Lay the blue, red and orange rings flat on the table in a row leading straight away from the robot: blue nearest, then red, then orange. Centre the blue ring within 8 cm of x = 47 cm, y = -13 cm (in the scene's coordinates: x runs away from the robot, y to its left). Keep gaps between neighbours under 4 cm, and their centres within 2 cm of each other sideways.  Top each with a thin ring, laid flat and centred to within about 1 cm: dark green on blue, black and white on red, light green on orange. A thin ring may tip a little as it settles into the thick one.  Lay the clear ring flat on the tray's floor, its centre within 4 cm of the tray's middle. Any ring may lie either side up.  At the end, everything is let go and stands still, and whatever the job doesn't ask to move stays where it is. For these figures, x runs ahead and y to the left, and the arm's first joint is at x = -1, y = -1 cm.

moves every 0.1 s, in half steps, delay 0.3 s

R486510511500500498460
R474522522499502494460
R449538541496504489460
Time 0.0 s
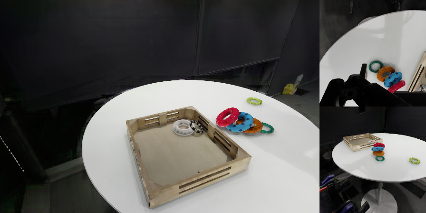C530 R623525332482598502418486445088e683457220

R428552557494506483470
R405566576491510473479
R388576590489512466488
R378582604487514458500
R376588613486516452500
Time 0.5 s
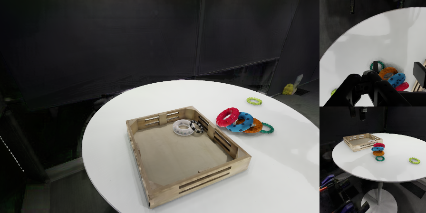C530 R618531336487599501416490446053e678452227

R373592618485518448500
R373592620487518447500
R375592617487518446500
R375588617489518445500
R375586617492518449500
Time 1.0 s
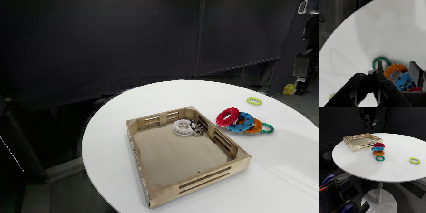C530 R598546350512599494412508454045e655444259

R375584617492518453500
R389574606496514460500
R399562596498512468500
R419542582502510477500
R436528568503506485500
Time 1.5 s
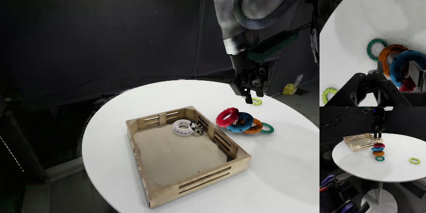C530 R577564367540590485414532460045e628459294

R459510549504504489500
R478496533505504493500
R490488522505502493500
R497484515505502495500
R500484510505502495500
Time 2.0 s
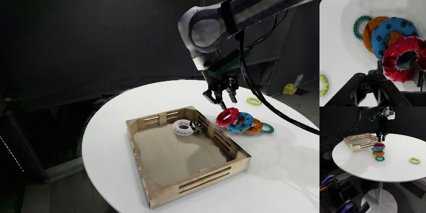C530 R564574377548586482416539463045e612480308

R502486508503500495500
R501490506503500495500
R501494504
hold
hold
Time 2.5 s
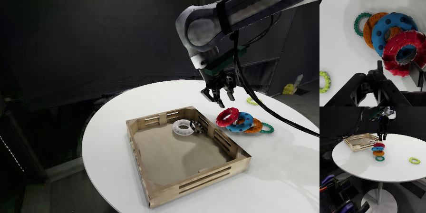C530 R563572379549585482416541464045e610483309

hold
hold
hold
hold
hold
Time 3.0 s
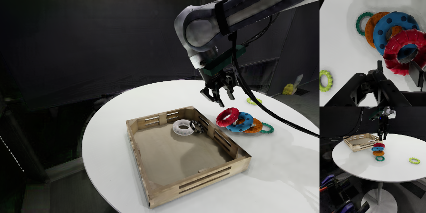C530 R563572380550585483417542464045e610484309

R511512494
R520522490
R528534486
R532542485
R530540488
R530534488
R526522489
R522514489
R516506491
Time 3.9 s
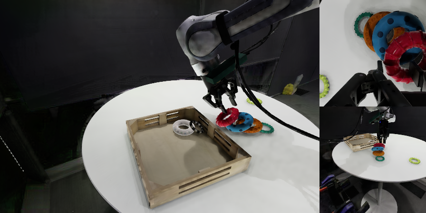C530 R567579379552584482417543464045e610484310

R513500491
R511498492
R509498494
R509498494
R507498494
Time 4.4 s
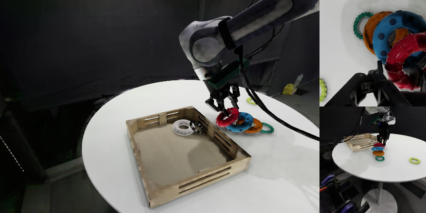C530 R569582378552584482417543464045e611482310

R509498492
R508500490
R506504491
R502506491
R499506496
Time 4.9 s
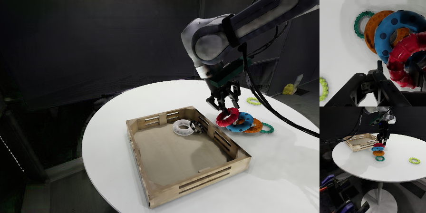C530 R570581378550585483417542464045e612480309

R498504498
R496502503
R496500503
R497500505
R497500505
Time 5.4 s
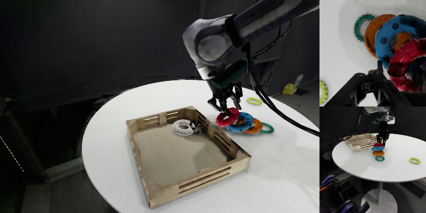C530 R570581377550585483417542464045e613479308

R497500505
R496500503
R496500503
R496500503
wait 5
R500504500500500498460
R500502500500500498460
R500500500500500498460
R502498500500500498468
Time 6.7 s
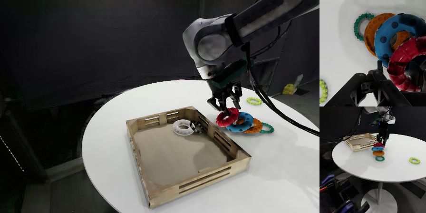C530 R570581377550585483416542464044e613479308

R502498498500500498471
R502498498500500498472
R502498498500500500472
hold
hold
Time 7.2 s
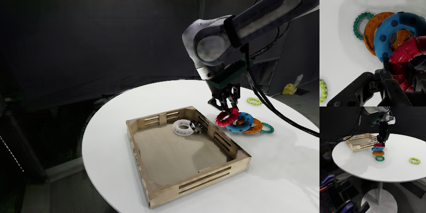C530 R570582377550585483417542464029e613479309

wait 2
R505480505
R508462511501500504490
R524436526505500513490
R541414539507500525490
R580418553510498541490
R614434557513498556490
R642478545516498568490
R657514531517498574490
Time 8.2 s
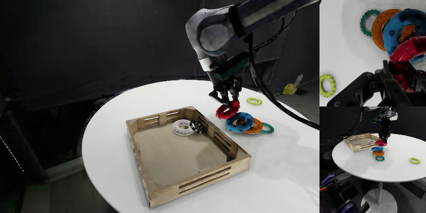C530 R572574382546588486414539466029e617475307

R659548517519498574490
R652566506521498571490
R626572499518500560490
R604568497518500547490
R564556495515500532490
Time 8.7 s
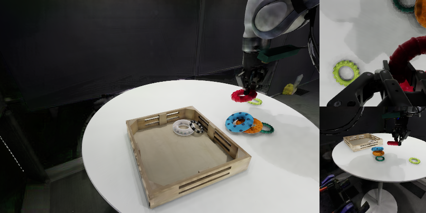C530 R596573397507600496405505468029e639459302

R536548497513500522490
R512536498509500513490
R500530500508500509490
R498526502507500507490
R501524506507500507490
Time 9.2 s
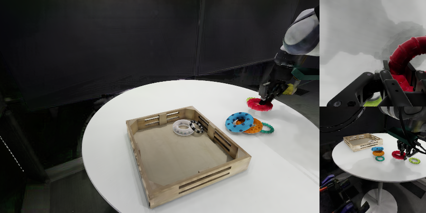C530 R613587398483599502407485468029e648457301

R503516505506500507490
R506508507505502505490
R506502507505502505490
R506500509505502505490
R506500509505502505490
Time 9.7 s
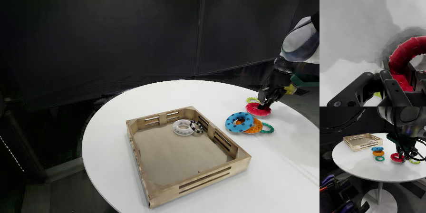C530 R612591397482598502407484467029e648458303

R506500509505502505490
R505500505505502505490
R504502501
hold
hold
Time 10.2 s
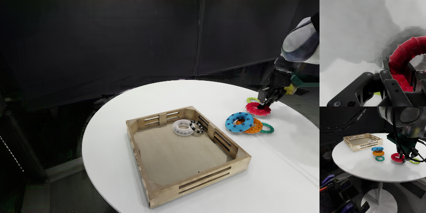C530 R612591398481598504407483467029e648458303

hold
R500496498
R500496500
R502496500
R502496500
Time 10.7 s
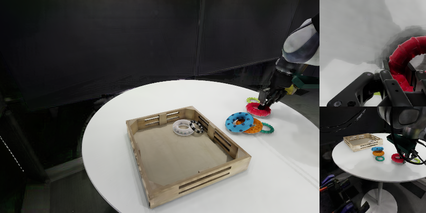C530 R613592398479598505407482468029e649458303

R502496500
R502496500
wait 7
R500500498500500498515
R500498498500500498515
R503478495500500498515
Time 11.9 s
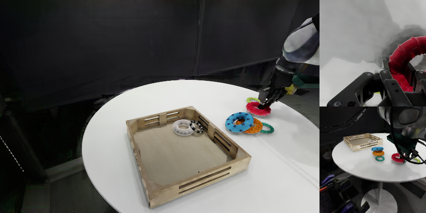C530 R613591399479598505407482468029e649458303

R505458495499500496507
R478440474497500486500
R454428454495500476500
R414428430492500459500
R386432413491502447500
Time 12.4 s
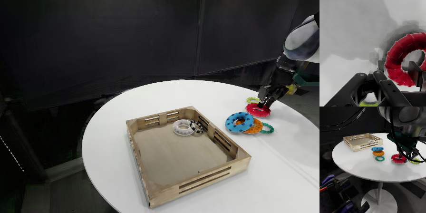C530 R613588398480598506407482467044e649457301

R371440408491504436500
R369444416495506434500
R385458438496506442500
R399472455500506449500
R429500480501506465500
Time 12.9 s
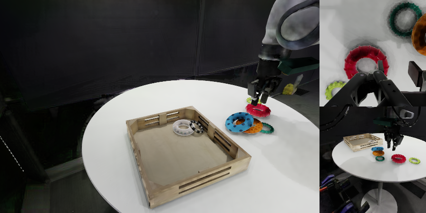C530 R594576382505600498406504465044e642452292

R450522496503506475500
R476528513503506483500
R492522522503504487500
R497514525504504489500
R499506525506504491500
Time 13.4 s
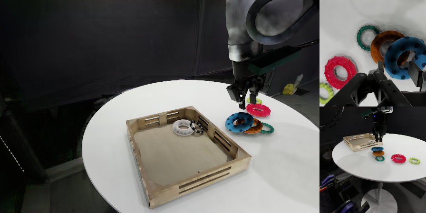C530 R576570368527596496409523465044e632455290

R498504523506504491500
R500504522506502491500
R497506517505502493500
R496508511
R497506505
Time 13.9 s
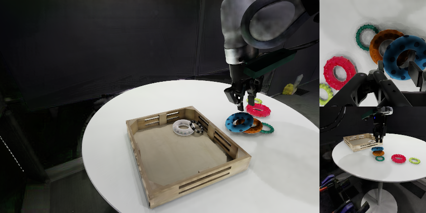C530 R576572370529596496410526466044e630456292

hold
hold
R502496500
R502496500
R504498499
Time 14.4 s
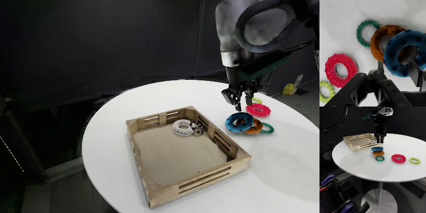C530 R575573371532595497410529467044e628458294

R504498497
R502498498
R502498498
R501498496
R502498498
R502498498
R502498498
R502498498
R502498498
R502498498
R502500498
R503500495
R503502495
R502500498
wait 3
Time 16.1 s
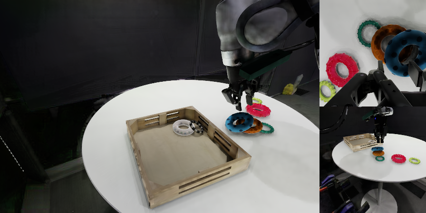C530 R576573371532595497410529468044e629458294

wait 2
R504518499500500500504
R508534498
R512548498
R511556502
R507556507
R506554509
R502546512
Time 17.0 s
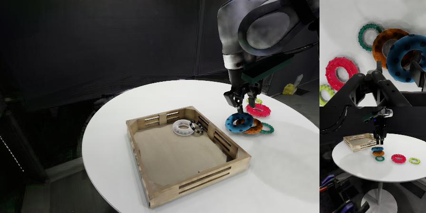C530 R578576370532595496410529467048e629458294

R500540512
R497528513
R495520513
R493516516
R493514516
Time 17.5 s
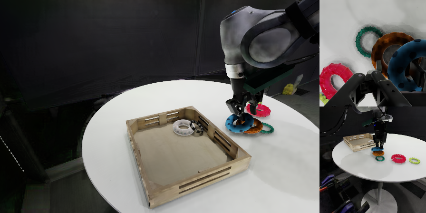C530 R580582369532595495410529467048e628458295

R493514516
R495514513
R496510509
R497504507
R497500507
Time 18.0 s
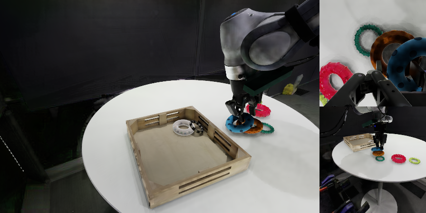C530 R580584370532595497410529466048e628459295

R497496505
R499496504
R498498500
hold
hold
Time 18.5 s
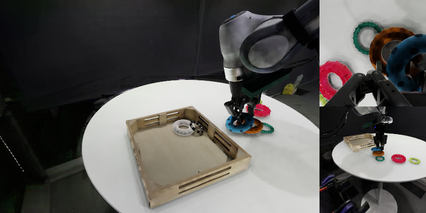C530 R579585371532595497410529467048e627459296

hold
hold
hold
hold
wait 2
R502498500498500500460
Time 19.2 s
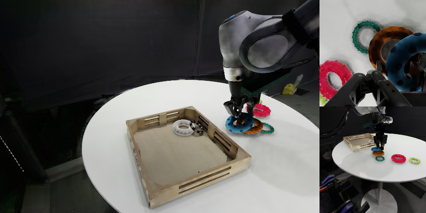C530 R579585371531595497410529467048e627460296

R502498500498500500460
R502498498498500500460
R502500498498500500466
R500500498500500500471
R500500498500500500471
R500500498500500500471
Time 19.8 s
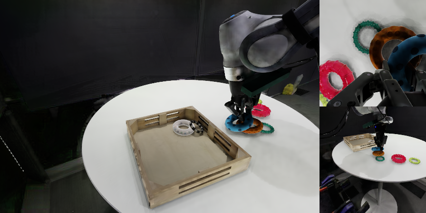C530 R579585371531595497410529468029e628460296

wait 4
R502480498
R502462498498500502490
R524438499500500510490
R549420500500498518490
R595430497500498531490
R633446493500500539490
R660476492504500548490
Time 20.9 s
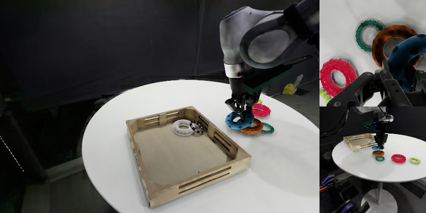C530 R580581372531595497410528468029e630458295

R671496488504500552490
R668518484506498552490
R660532482508498551490
R627546484509498543490
R600556488509500533490
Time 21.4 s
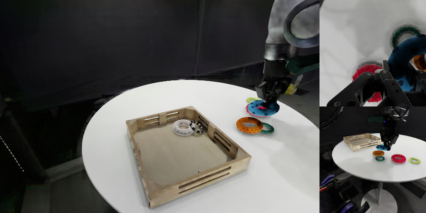C530 R604575375508600495405506468029e644449286

R560556492509500523490
R532554496509500514490
R513546502508500509490
R507542505507500505490
R506534507507500503490
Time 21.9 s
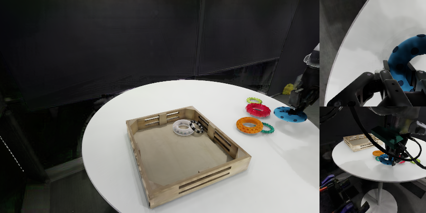C530 R626584373485599496407484468029e652447283

R506528509508500500490
R504518507508500500490
R504510507507500503490
R503504505507502503490
R504502507507502503490
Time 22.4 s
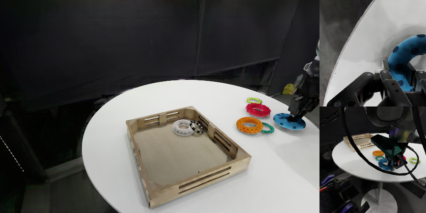C530 R627591373483598496407483468029e651449287

R504500507507502503490
R504500507507502503490
R505502503
R504502501
hold
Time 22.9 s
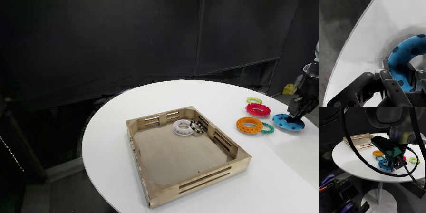C530 R627592373482598497407482468029e651449287

hold
hold
hold
hold
hold
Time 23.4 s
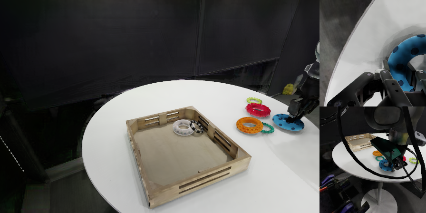C530 R627592373482598499407482468029e651449287

R502496500500500500515
R502496500500500500515
R504476499500498498515
R506458499500498498507
R475440499500488492500
R446430495499478484500
R401434494499462474500
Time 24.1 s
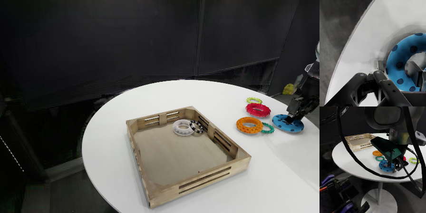C530 R627591374481598500407482468044e651449287

R364440495497452464500
R344454497496444458500
R339464502493440455500
R359482510492450461500
R380500520493462465500
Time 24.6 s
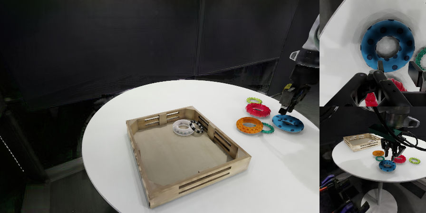C530 R613580373492600498415493448044e649447282

R417522525494476473500
R444536526496488478500
R472532524499496484500
R490522520500500488500
R499510515500502488500
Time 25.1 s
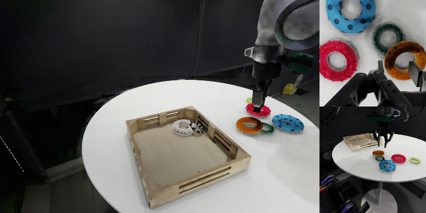C530 R588575371510599496434504425044e640451287

R502504512502502489500
R504500509502502489500
R504502507502502489500
R501504506500502492500
R497504505
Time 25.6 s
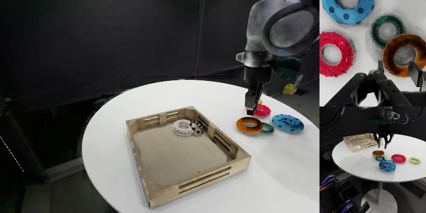C530 R585579373512599495436504424044e637453291

R498504502
hold
hold
hold
hold
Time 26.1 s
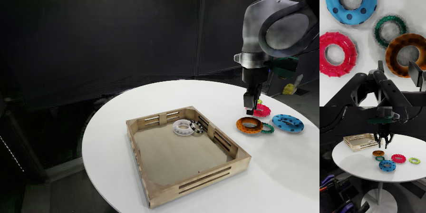C530 R585579374516599495435507424044e636454292

hold
R504514497
R505530497
R507546496
R507556496
R508556498
R508552500
R506542501
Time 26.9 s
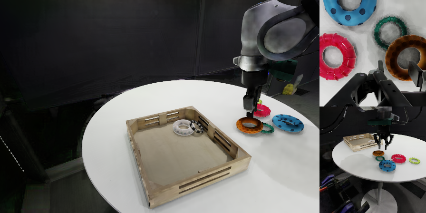C530 R586582373517598494435507424044e635455293

R507532503
R505520503
R502512502
R502508502
R502506502
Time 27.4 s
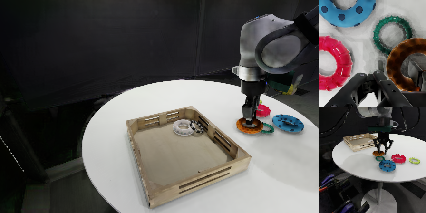C530 R587590373518598493435507424044e633457296

R502508502
R502508502
R504506499
R504502499
hold
R502496500
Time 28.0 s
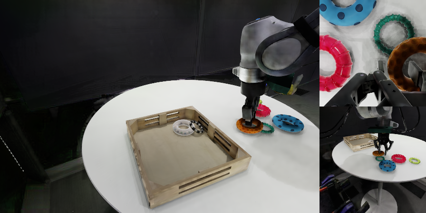C530 R587591373517598494435507424044e633458297

R502494500
R502494498
R502494498
R502496498
hold
hold
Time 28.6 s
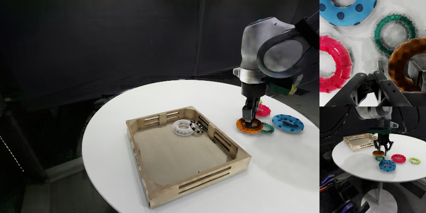C530 R587591373516599495435507424044e633457297

hold
hold
hold
R500500500500500500460
R500500500500500500460
R500500500500500500460
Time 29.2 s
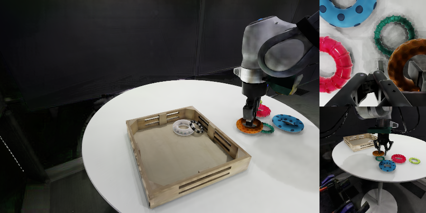C530 R587591373516599495435507424044e633457296

R500500500500500500470
R500500500500500500475
R500500500500500500475
R500500500500500500475
hold
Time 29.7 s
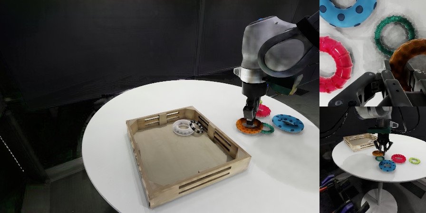C530 R587591373516599495435507424025e634457296

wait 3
R499482504
R499464506
R505448534501500504490
R512438559499500506490
R518446600498500511490
R522460628497498515490
R520482649496498519490
R514502660494498522490
R507524664494496522490
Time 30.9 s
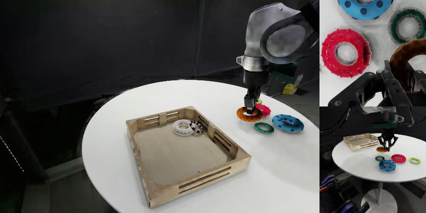C530 R590582383513599499434508425025e636456296

R503536665492496522490
R495548646494496520490
R491554628493496518490
R482560593493494514490
R477560566492494512490
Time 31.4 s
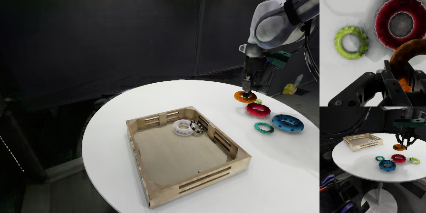C530 R597579411503600501433503426025e638464308

R471556540494494509490
R472548522493496507490
R474540513493496507490
R475532509493496507490
R477524509495496507490
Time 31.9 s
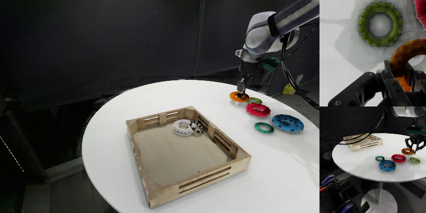C530 R599588425499600501433500425025e638475319

R479518506495496507490
R479514506495496507490
R479512506496496509490
R478512504495496507490
R478512504495496507490
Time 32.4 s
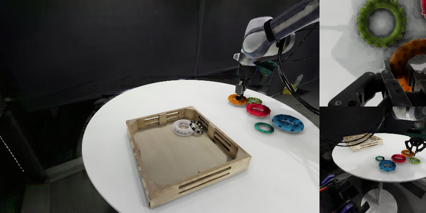C530 R599591425499600500433499425025e637478321

R484512503495498507490
R490510502
R496504501
hold
hold
hold
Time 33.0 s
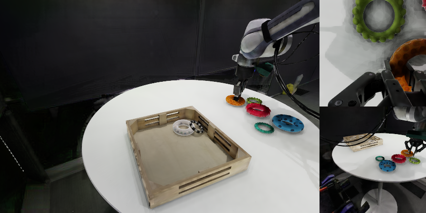C530 R596593426495600499434496425025e636480322

hold
hold
R500498498500500500514
R500498498500500500514
R502476498502500498514
R504456499502500498506
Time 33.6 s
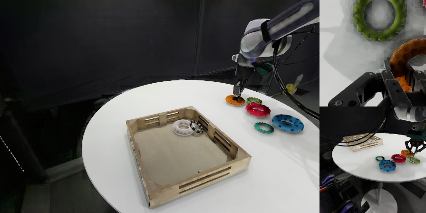C530 R596593426495600498435495425025e636481322

R536436495
R567420490503500493500
R603434483502500491500
R626452477502500489500
R618476470502498489500
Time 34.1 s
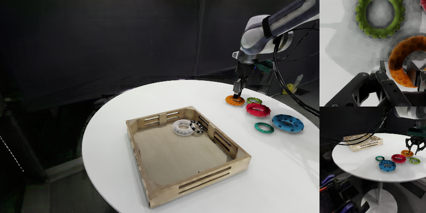C530 R597588427495600498435495425039e637479321

R604490469502498489500
R566496472502498491500
R536498478503498493500
R517498484505498493500
R512496489505498493500
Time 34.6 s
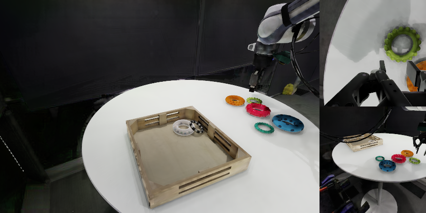C530 R615581426497600498434497425039e643472318

R511496492507498494500
R511496494507498494500
R511496494505498495500
R509496494503498495500
R505496497
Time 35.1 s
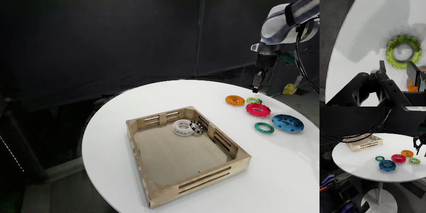C530 R617582425498600498434497425039e644471317

hold
hold
R501502504
R501504504
R499502504
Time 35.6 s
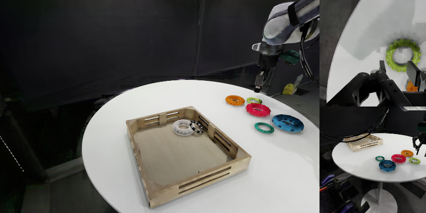C530 R618581424500600500435500424039e644469315

R498502502
R496502503
R496502503
R498502502
R499502504
R499502504
R499502504
R499502504
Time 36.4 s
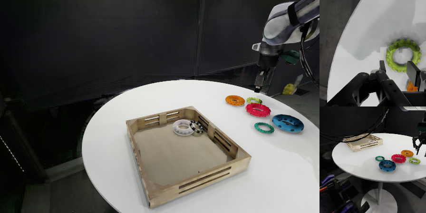C530 R618581424500600500435500424039e644469315

R499502504
R499502504
R499502504
hold
hold
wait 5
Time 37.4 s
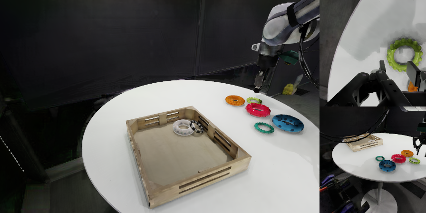C530 R618581424500600500435500424039e644470315

R502516498
R502532498
R502548498
R500556500
R500554500
R500548500
R502536500
R502526500
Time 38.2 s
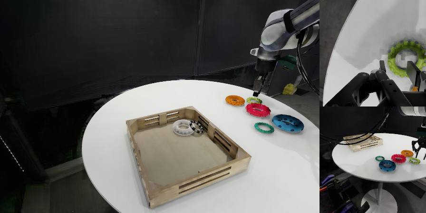C530 R618587424500600499435499424039e643472317

R502514500
R502506500
hold
hold
hold
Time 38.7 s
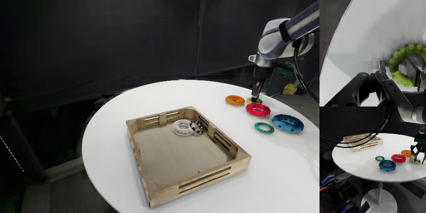C530 R618593424500600499435499424039e643474319

R503500495
R503500495
R503500495
R503498495
R503498495
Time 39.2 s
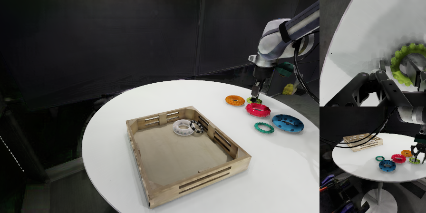C530 R618594425500600500435500424039e643475320

R503498495
R503498495
R503498495
R501498496
hold
hold
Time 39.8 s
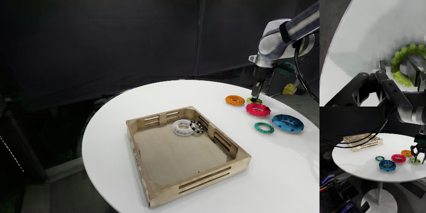C530 R618594424500600500435500424039e643474319

hold
hold
hold
R498498500500500500462
R498498500500500500462
R498498500500500500465
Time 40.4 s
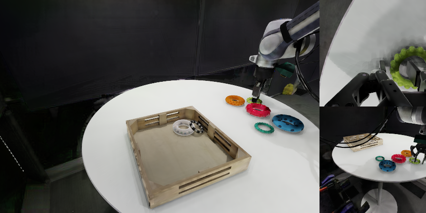C530 R619594424500600500435500424039e643474319

R498500500500500500475
R498500500500500500484
R498500500500500500487
R498500500500500500487
R498500500500500500487
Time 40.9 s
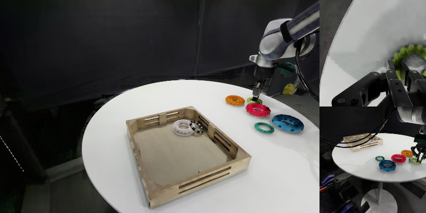C530 R619593424500600500435500424014e643474319

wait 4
R498482500
R496464501
R480440500
R463422499
R426420499496500499490
R396426501
R389458504
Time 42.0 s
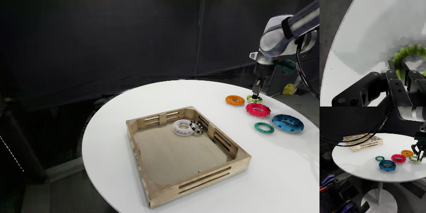C530 R617589424500600501435500424014e643472318

R393488507496502499490
R429524510
R458550517
R484558520
R496554521
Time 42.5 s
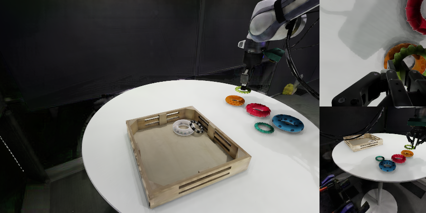C530 R598577423499600500435499424014e638471315

R498542521
R498532523
R498522523
R498514523
R498510523
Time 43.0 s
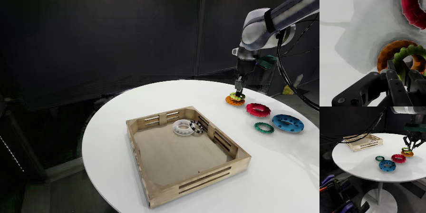C530 R595585422499600497435498424014e635475318

R498508521
R500510518
R501508514
R502506508
R501502504
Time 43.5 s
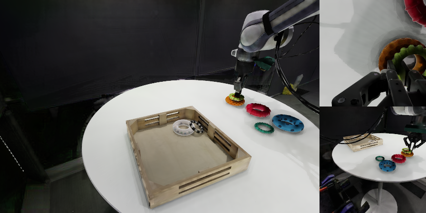C530 R595586423499600498434498424014e635477319

hold
hold
R501498496
R501498496
R501498496
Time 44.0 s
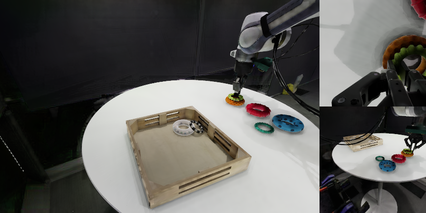C530 R595588425500600499434499425014e635479320

R501498496
R501498496
R501498496
R501498496
R501498496
R501498496
R501498496
R501498496
R501498496
R501498496
R501498496
R501498496
R501498496498500500514
R502498498498500500512
R502480498500500500512
R502462498
R503454467
R507452435
R511464392
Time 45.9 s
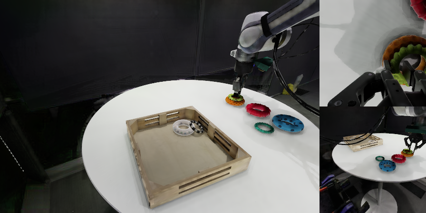C530 R595587425499600499434499425026e635477319

R515476362
R517488341
R519496331
R520500327504500501500
R518500329
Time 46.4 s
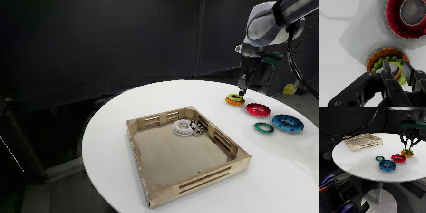C530 R596580412500600498434498425026e637467311

R516498350506500501500
R515494371506500501500
R511492404506500501500
R506492427507500503500
R500492461507498503500
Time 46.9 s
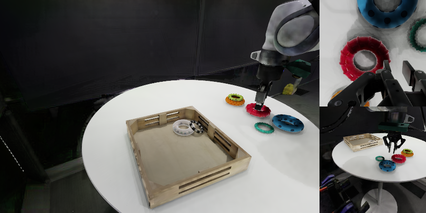C530 R599582383501600497434498425026e642453293

R497492484
R492492502
R490492510
R489494515
R487494515
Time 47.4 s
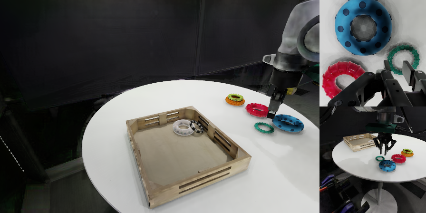C530 R601582369501600498435499424026e645448283

R488496513
R492496510
R496498509
R498498509
R499500506
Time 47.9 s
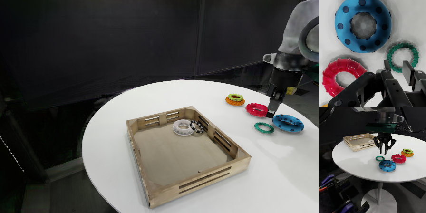C530 R600581370500600500435500424026e646448283

R501502504
hold
R502504502
hold
hold
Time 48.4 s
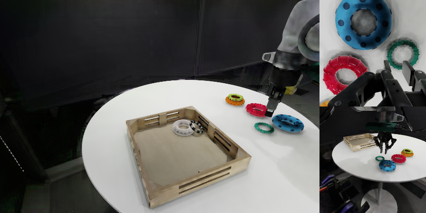C530 R600580371500600501435500424026e646448283

hold
hold
hold
hold
hold
hold
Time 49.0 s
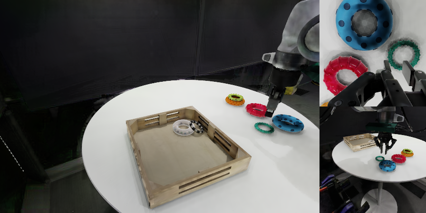C530 R600581371500600501435500424026e645448283

hold
R500514498
R500532498
R500546498
R498556502
R497556505
R499550504
R499538504
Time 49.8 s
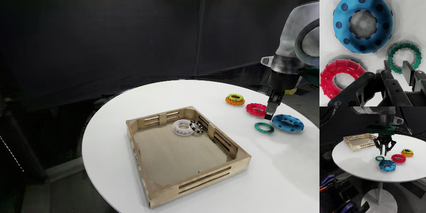C530 R600585370501600499435500424026e644449285

R499530504
R499516504
R499508504
R499502504
R499500504
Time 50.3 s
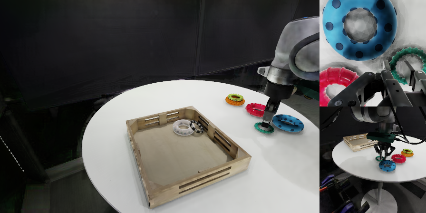C530 R600593370501600498435499424026e642452290

R499500504
hold
hold
R504504497
R504502497
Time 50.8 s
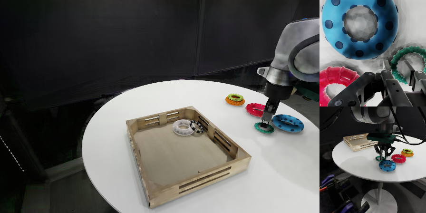C530 R600593371500600500435500424026e642452291

R504502497
hold
hold
hold
hold
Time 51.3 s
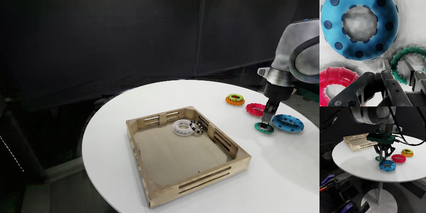C530 R600593371500600500435500424026e642452291

hold
R500498498500500500475
R500498498500500500475
R500498498500500500478
R500500498500500500487
R500500498500500500488
R500498498500500500488
hold
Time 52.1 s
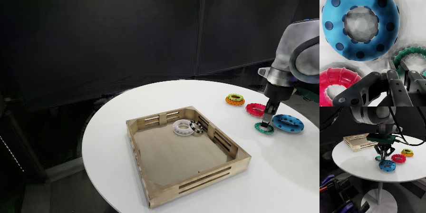C530 R600593371500600500435500424012e642452290

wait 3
R500480498
R500462498
R515434501
R529412500
R569414506
R602426510
R618458511
R618484509
R591510504
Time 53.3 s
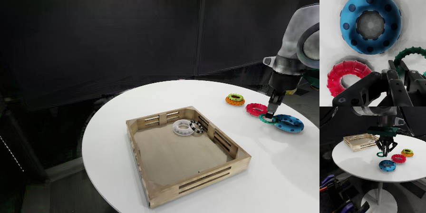C530 R604583373500600502434502425012e645449285

R561524500494496501490
R531530500
R511532504
R502532508
R498530509
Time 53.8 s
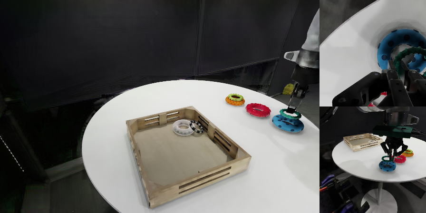C530 R623581375501600501434502425012e651447281

R498522511
R498516511
R498510511
R498506511
R498506511
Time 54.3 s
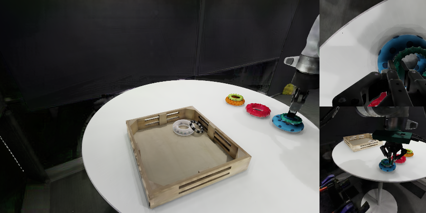C530 R624585374502600500434501425012e650448283

R498506511
R498506511
R498504509
R495502507
R495500505
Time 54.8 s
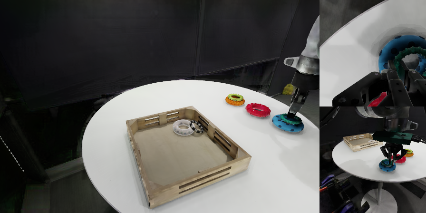C530 R624586374501600500435501424012e650448284

R495498503
hold
hold
hold
hold
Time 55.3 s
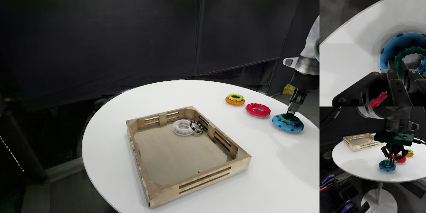C530 R624587376500600500435500424012e650448285

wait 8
R502498498500502500517
R502498498500502500517
R500478498500502500517
R498460498500502500508
R465446497502508500500
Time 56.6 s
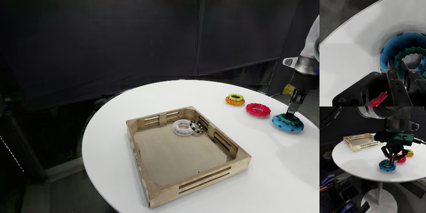C530 R624586376500600500435500424017e650448285

R433440493502516500500
R387450486502526500500
R356462482502534500500
R339478482500542498500
R334488485500548498500
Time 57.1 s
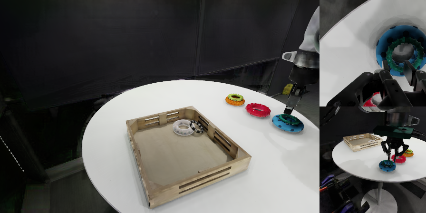C530 R619580376500600500431500427029e650448283

R333498491500554498500
R334504497500558498500
R334508499499560496500
R333508501499560496500
R331508504499558494500
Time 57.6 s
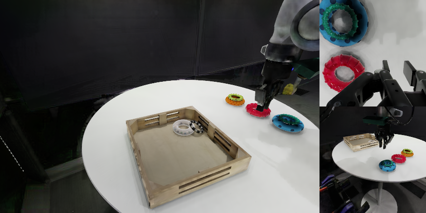C530 R589575371498600500414499449029e643449283

R331508504501556494500
R334510505501552494500
R336510507503548493500
R357512511503538493500
R374512513505530493500
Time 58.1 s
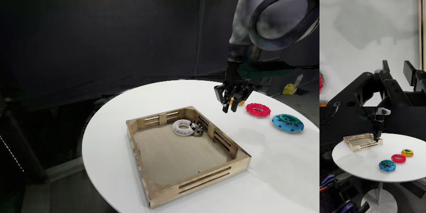C530 R557573367497600498401497484029e631454289

R404512518505520493500
R422512518505512493500
R453510520505508493500
R475510519505504493500
R491510518507502493500
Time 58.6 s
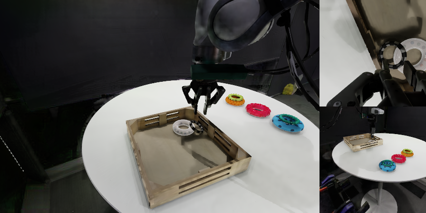C530 R532573365497600497400497504029e619463294

R499508515507502493500
R500508512507502493500
R502508512507502493500
R500508508505500495500
R499506506
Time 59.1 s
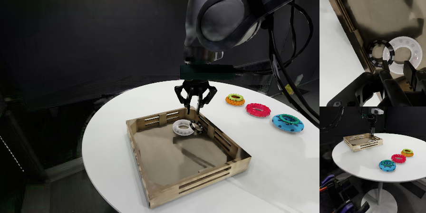C530 R527574366497600497400498506029e616466296

R501504504
hold
hold
hold
hold
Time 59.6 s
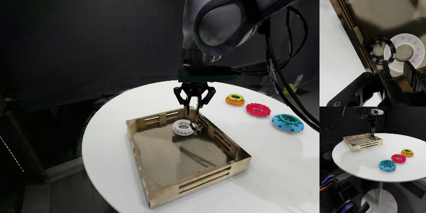C530 R527575367500600500400500506029e614467296

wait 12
R498504490506500501500
R495510485511500502500
R493524485513500502500
R495534487513502502500
R501542496509502502500
R503544504507502503500
R502544510505504503500
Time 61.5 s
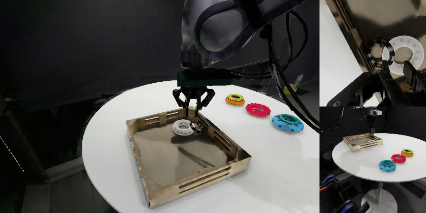C530 R526577366500600502400500505029e614467295

R500544512505504503500
R496540511505502503500
R494534509
R494524509
R494516509
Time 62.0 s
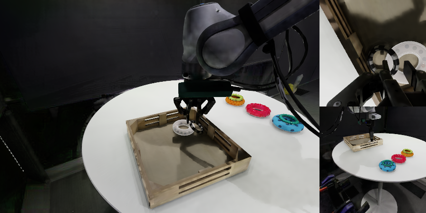C530 R527583365500600504400500506029e613468295

R494512509
R494510509
R495508507
R496506503
R498504500
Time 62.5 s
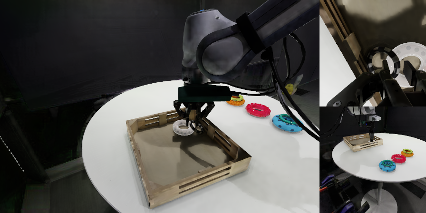C530 R527586365499600504400499506029e612469296

hold
hold
hold
hold
R502498500500500500471
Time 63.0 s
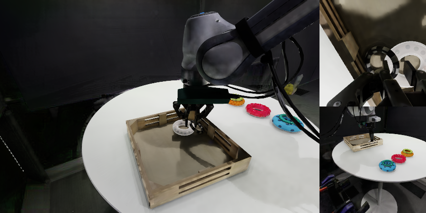C530 R526587366499600506400498506029e612469296

R502498500500500500471
R500498500500500500475
R500498500500500500484
R500498500500500500489
R500498500500500500489
R500498500500500500489
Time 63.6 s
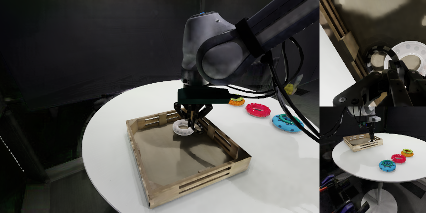C530 R526587366499600506400499506011e612469296

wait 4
R494480499
R485460499500500498490
R480426502499500494490
R478398502498500488490
R512380518495500485490
R546374534494502481490
R598416550493502477490
R634456558491498475490
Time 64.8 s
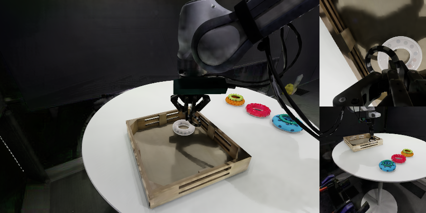C530 R524578366501600506400500506011e612468295

R657500558489496474490
R664524556488496472490
R667536548488496472490
R666536542486494472490
R663534538486494472490
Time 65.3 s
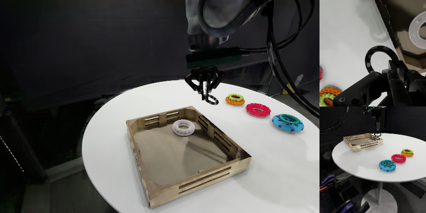C530 R542565377515599504401515509011e616465295

R663530538487494474490
R657532540487494476490
R653536540488496480490
R631540533489496484490
R610542527489496488490
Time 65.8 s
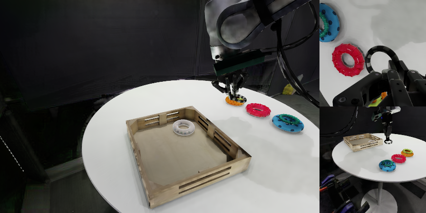C530 R574572388533595500406532508011e620465299

R575542519490494492490
R550542514493494495490
R526542509494494499490
R511540506496494501490
R503538504496494503490
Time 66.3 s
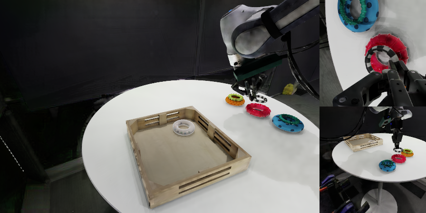C530 R597577395542591496410542508011e624466303

R501534504496494503490
R501526504496494501490
R503518504496494501490
R501514504496496501490
R501510504496496503490
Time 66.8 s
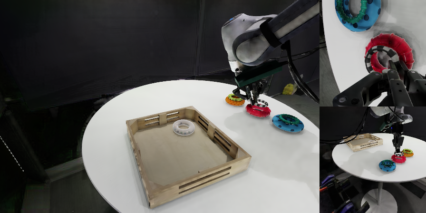C530 R599583395543590496410543507011e623468304

R501510504496496503490
R501510504496496503490
R500510502
R498508500
R496506499
R494502499
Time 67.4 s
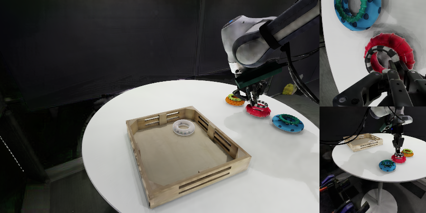C530 R600584396543590496410543506011e623468305

R494500499
R496498501
hold
hold
hold
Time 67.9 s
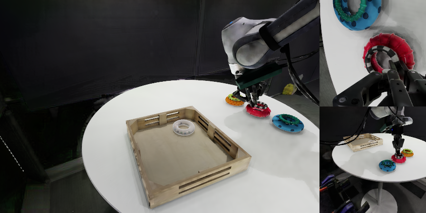C530 R600585396542590496410543504011e623468305

hold
hold
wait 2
R499500496500500500514
R499500496500500500514
R491484498498500500514
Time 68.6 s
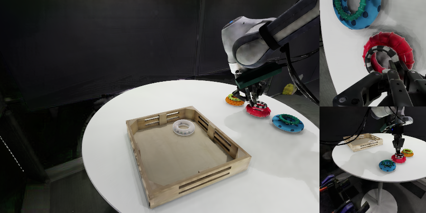C530 R600585396542591496409542504011e623469305

R483466497498500500505
R455456489498498502500
R431450479497498505500
R398452461498494511500
R376458450497492513500
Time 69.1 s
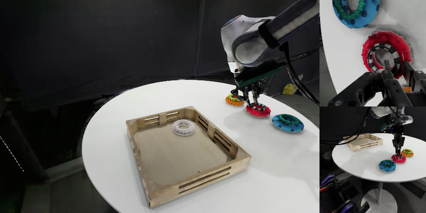C530 R598583397541591496409542504025e623468305

R361464440497490517500
R358470435496490519500
R358476435496488521500
R359478439498488523500
R356482444499486525500
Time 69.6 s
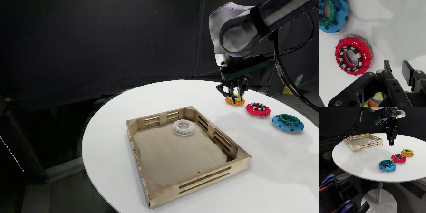C530 R576577391532595497405532498025e620468303

R354484446501486526500
R352488446501484526500
R351492449503484524500
R351502451502486522500
R352510454502488520500
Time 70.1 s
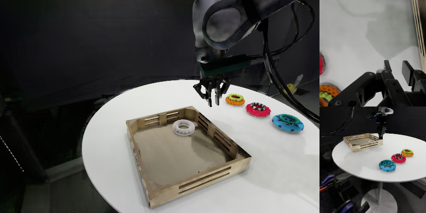C530 R547573379517599497402516489025e616469300

R370526463503490516500
R388536472502494512500
R421546483502498508500
R445552493
R467538500
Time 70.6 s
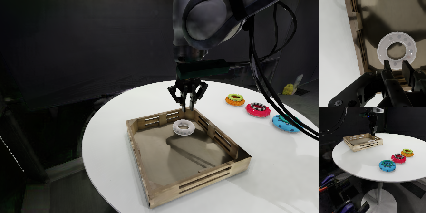C530 R521573368503600499402503480025e610472298

R480524502
R486510501
R490502500
R489500498
R491502498
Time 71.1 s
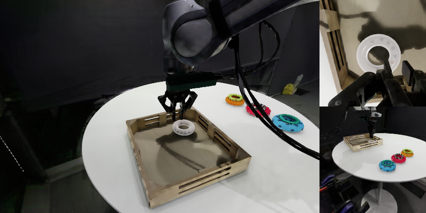C530 R514580367501600498403500478025e606478300

R493502497
R496504499
hold
R501502504
R503500504
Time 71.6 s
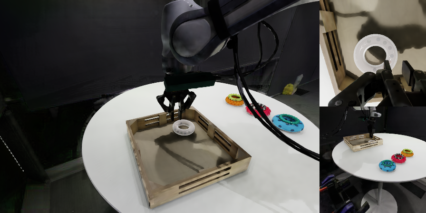C530 R512580366500600499402500479025e605478300

hold
hold
hold
hold
R500516498500498500519
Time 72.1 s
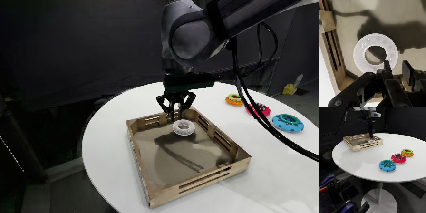C530 R512580367500600500402500480025e605478299

R500532498500498500519
R500548498500498500515
R502558498500498500507
R504556497
R505548497
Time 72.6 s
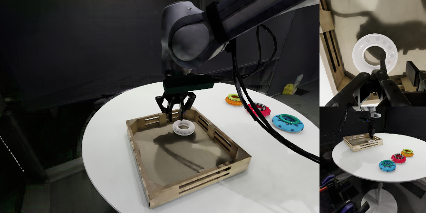C530 R512582367500600500402500480040e605479300

R507536496
R507526496
R507514496
R507506496
R507502496
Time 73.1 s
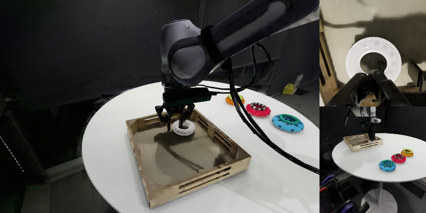C530 R512591367500600499402500480044e603483301

R507502496
R507502496
R507500496
R505498497
R505496497
R505496497
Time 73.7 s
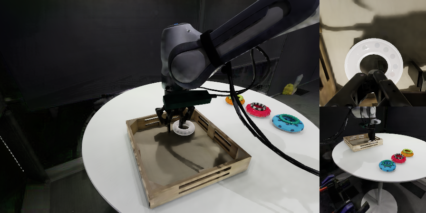C530 R512593367500600499402500480044e602483301

R505496497500500500460
R504496499500500500460
R502496500500500500461
R500498500500500500470
R500500500500500500477
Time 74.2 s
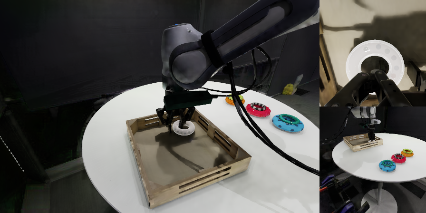C530 R512593366500600499402500479035e603483301

R498500500500500500477
R498500500500500500477
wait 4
R497482496
R496462493
R486452460
R477450427
R472466391
R472482371
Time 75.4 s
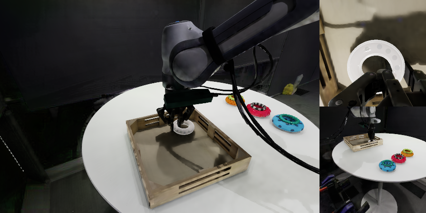C530 R512591366499600500402499479023e603481300

R479504386497504496490
R488520411
R496530452
R502534481
R505530497
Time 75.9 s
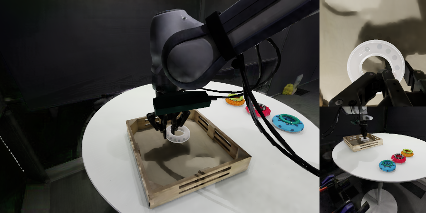C530 R505586348500600500403500477023e602476293

R503528504
R499520506
R497516507
R495512507
R493510507
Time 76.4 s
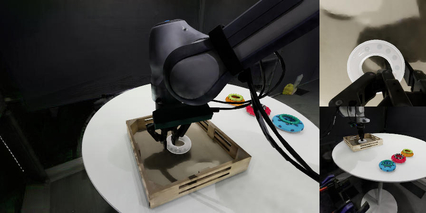C530 R505591342500600499403500477023e601476291

R493510507
R493510507
R495508507
R495506507
R495502507
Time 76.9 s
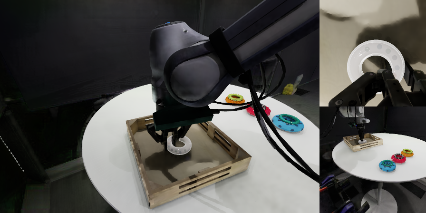C530 R505592342500600499403500478023e601476291

R495500505
R495500503
R496500501
hold
hold
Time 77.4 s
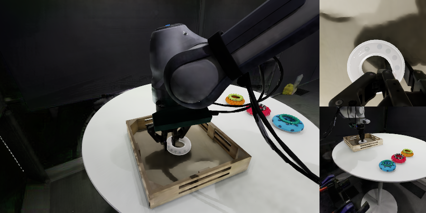C530 R505593343500600500402500479023e601477292

hold
hold
R502500498500500498515
R502498498500500498515
R502484498500500498515
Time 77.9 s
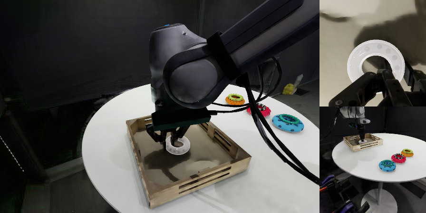C530 R504593344499600500402499479023e601477292

R504468497500500498507
R504440499
R505416497
R509400496
R511394494
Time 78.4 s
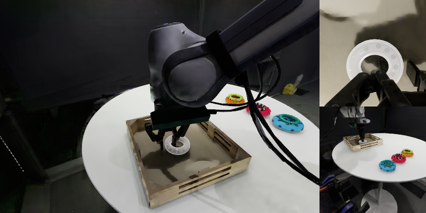C530 R504591344500600500402500479038e601477292

R513408491
R513422491
R512450489
R512472489
R512486489
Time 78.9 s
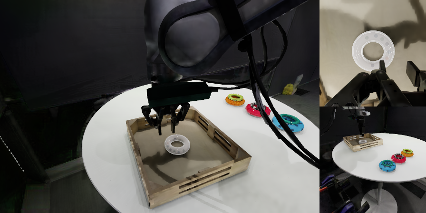C530 R503576345500600501402500479038e604473290

R510492490
R510492490
R510492490
R510492490
R508492490
R506494491
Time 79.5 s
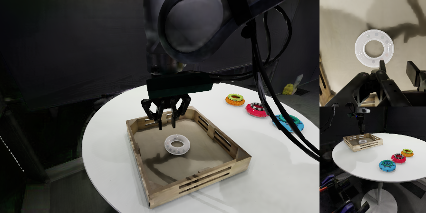C530 R503572345500600501402500479038e605471290

R507496493
R503498493
R501500496
hold
hold
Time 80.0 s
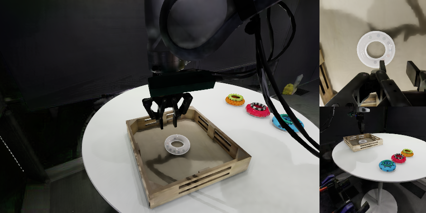C530 R505571344501600500402501479038e605470289

hold
R496502503
R496502503
R496502503
R496502503
R496502503
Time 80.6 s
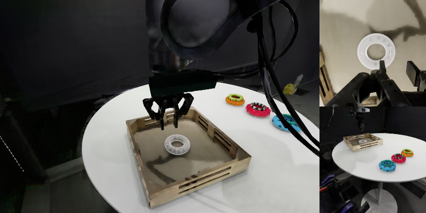C530 R505571343500600500402500480038e606470289

R496502503
R496502503
R496502503
R496500503
R496500503
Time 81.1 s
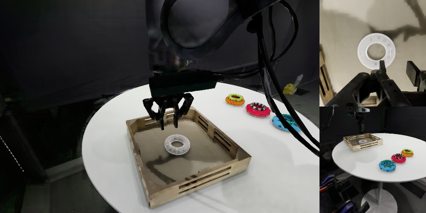C530 R505571343501600500402501479038e606470289

R496500503
hold
hold
hold
hold
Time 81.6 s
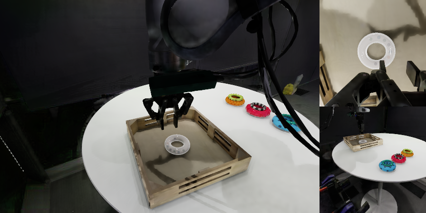C530 R505571343500600500402500479038e606470289

hold
hold
hold
hold
hold
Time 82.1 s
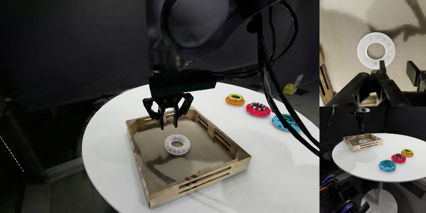C530 R505571343500600500402500479038e606470289

done
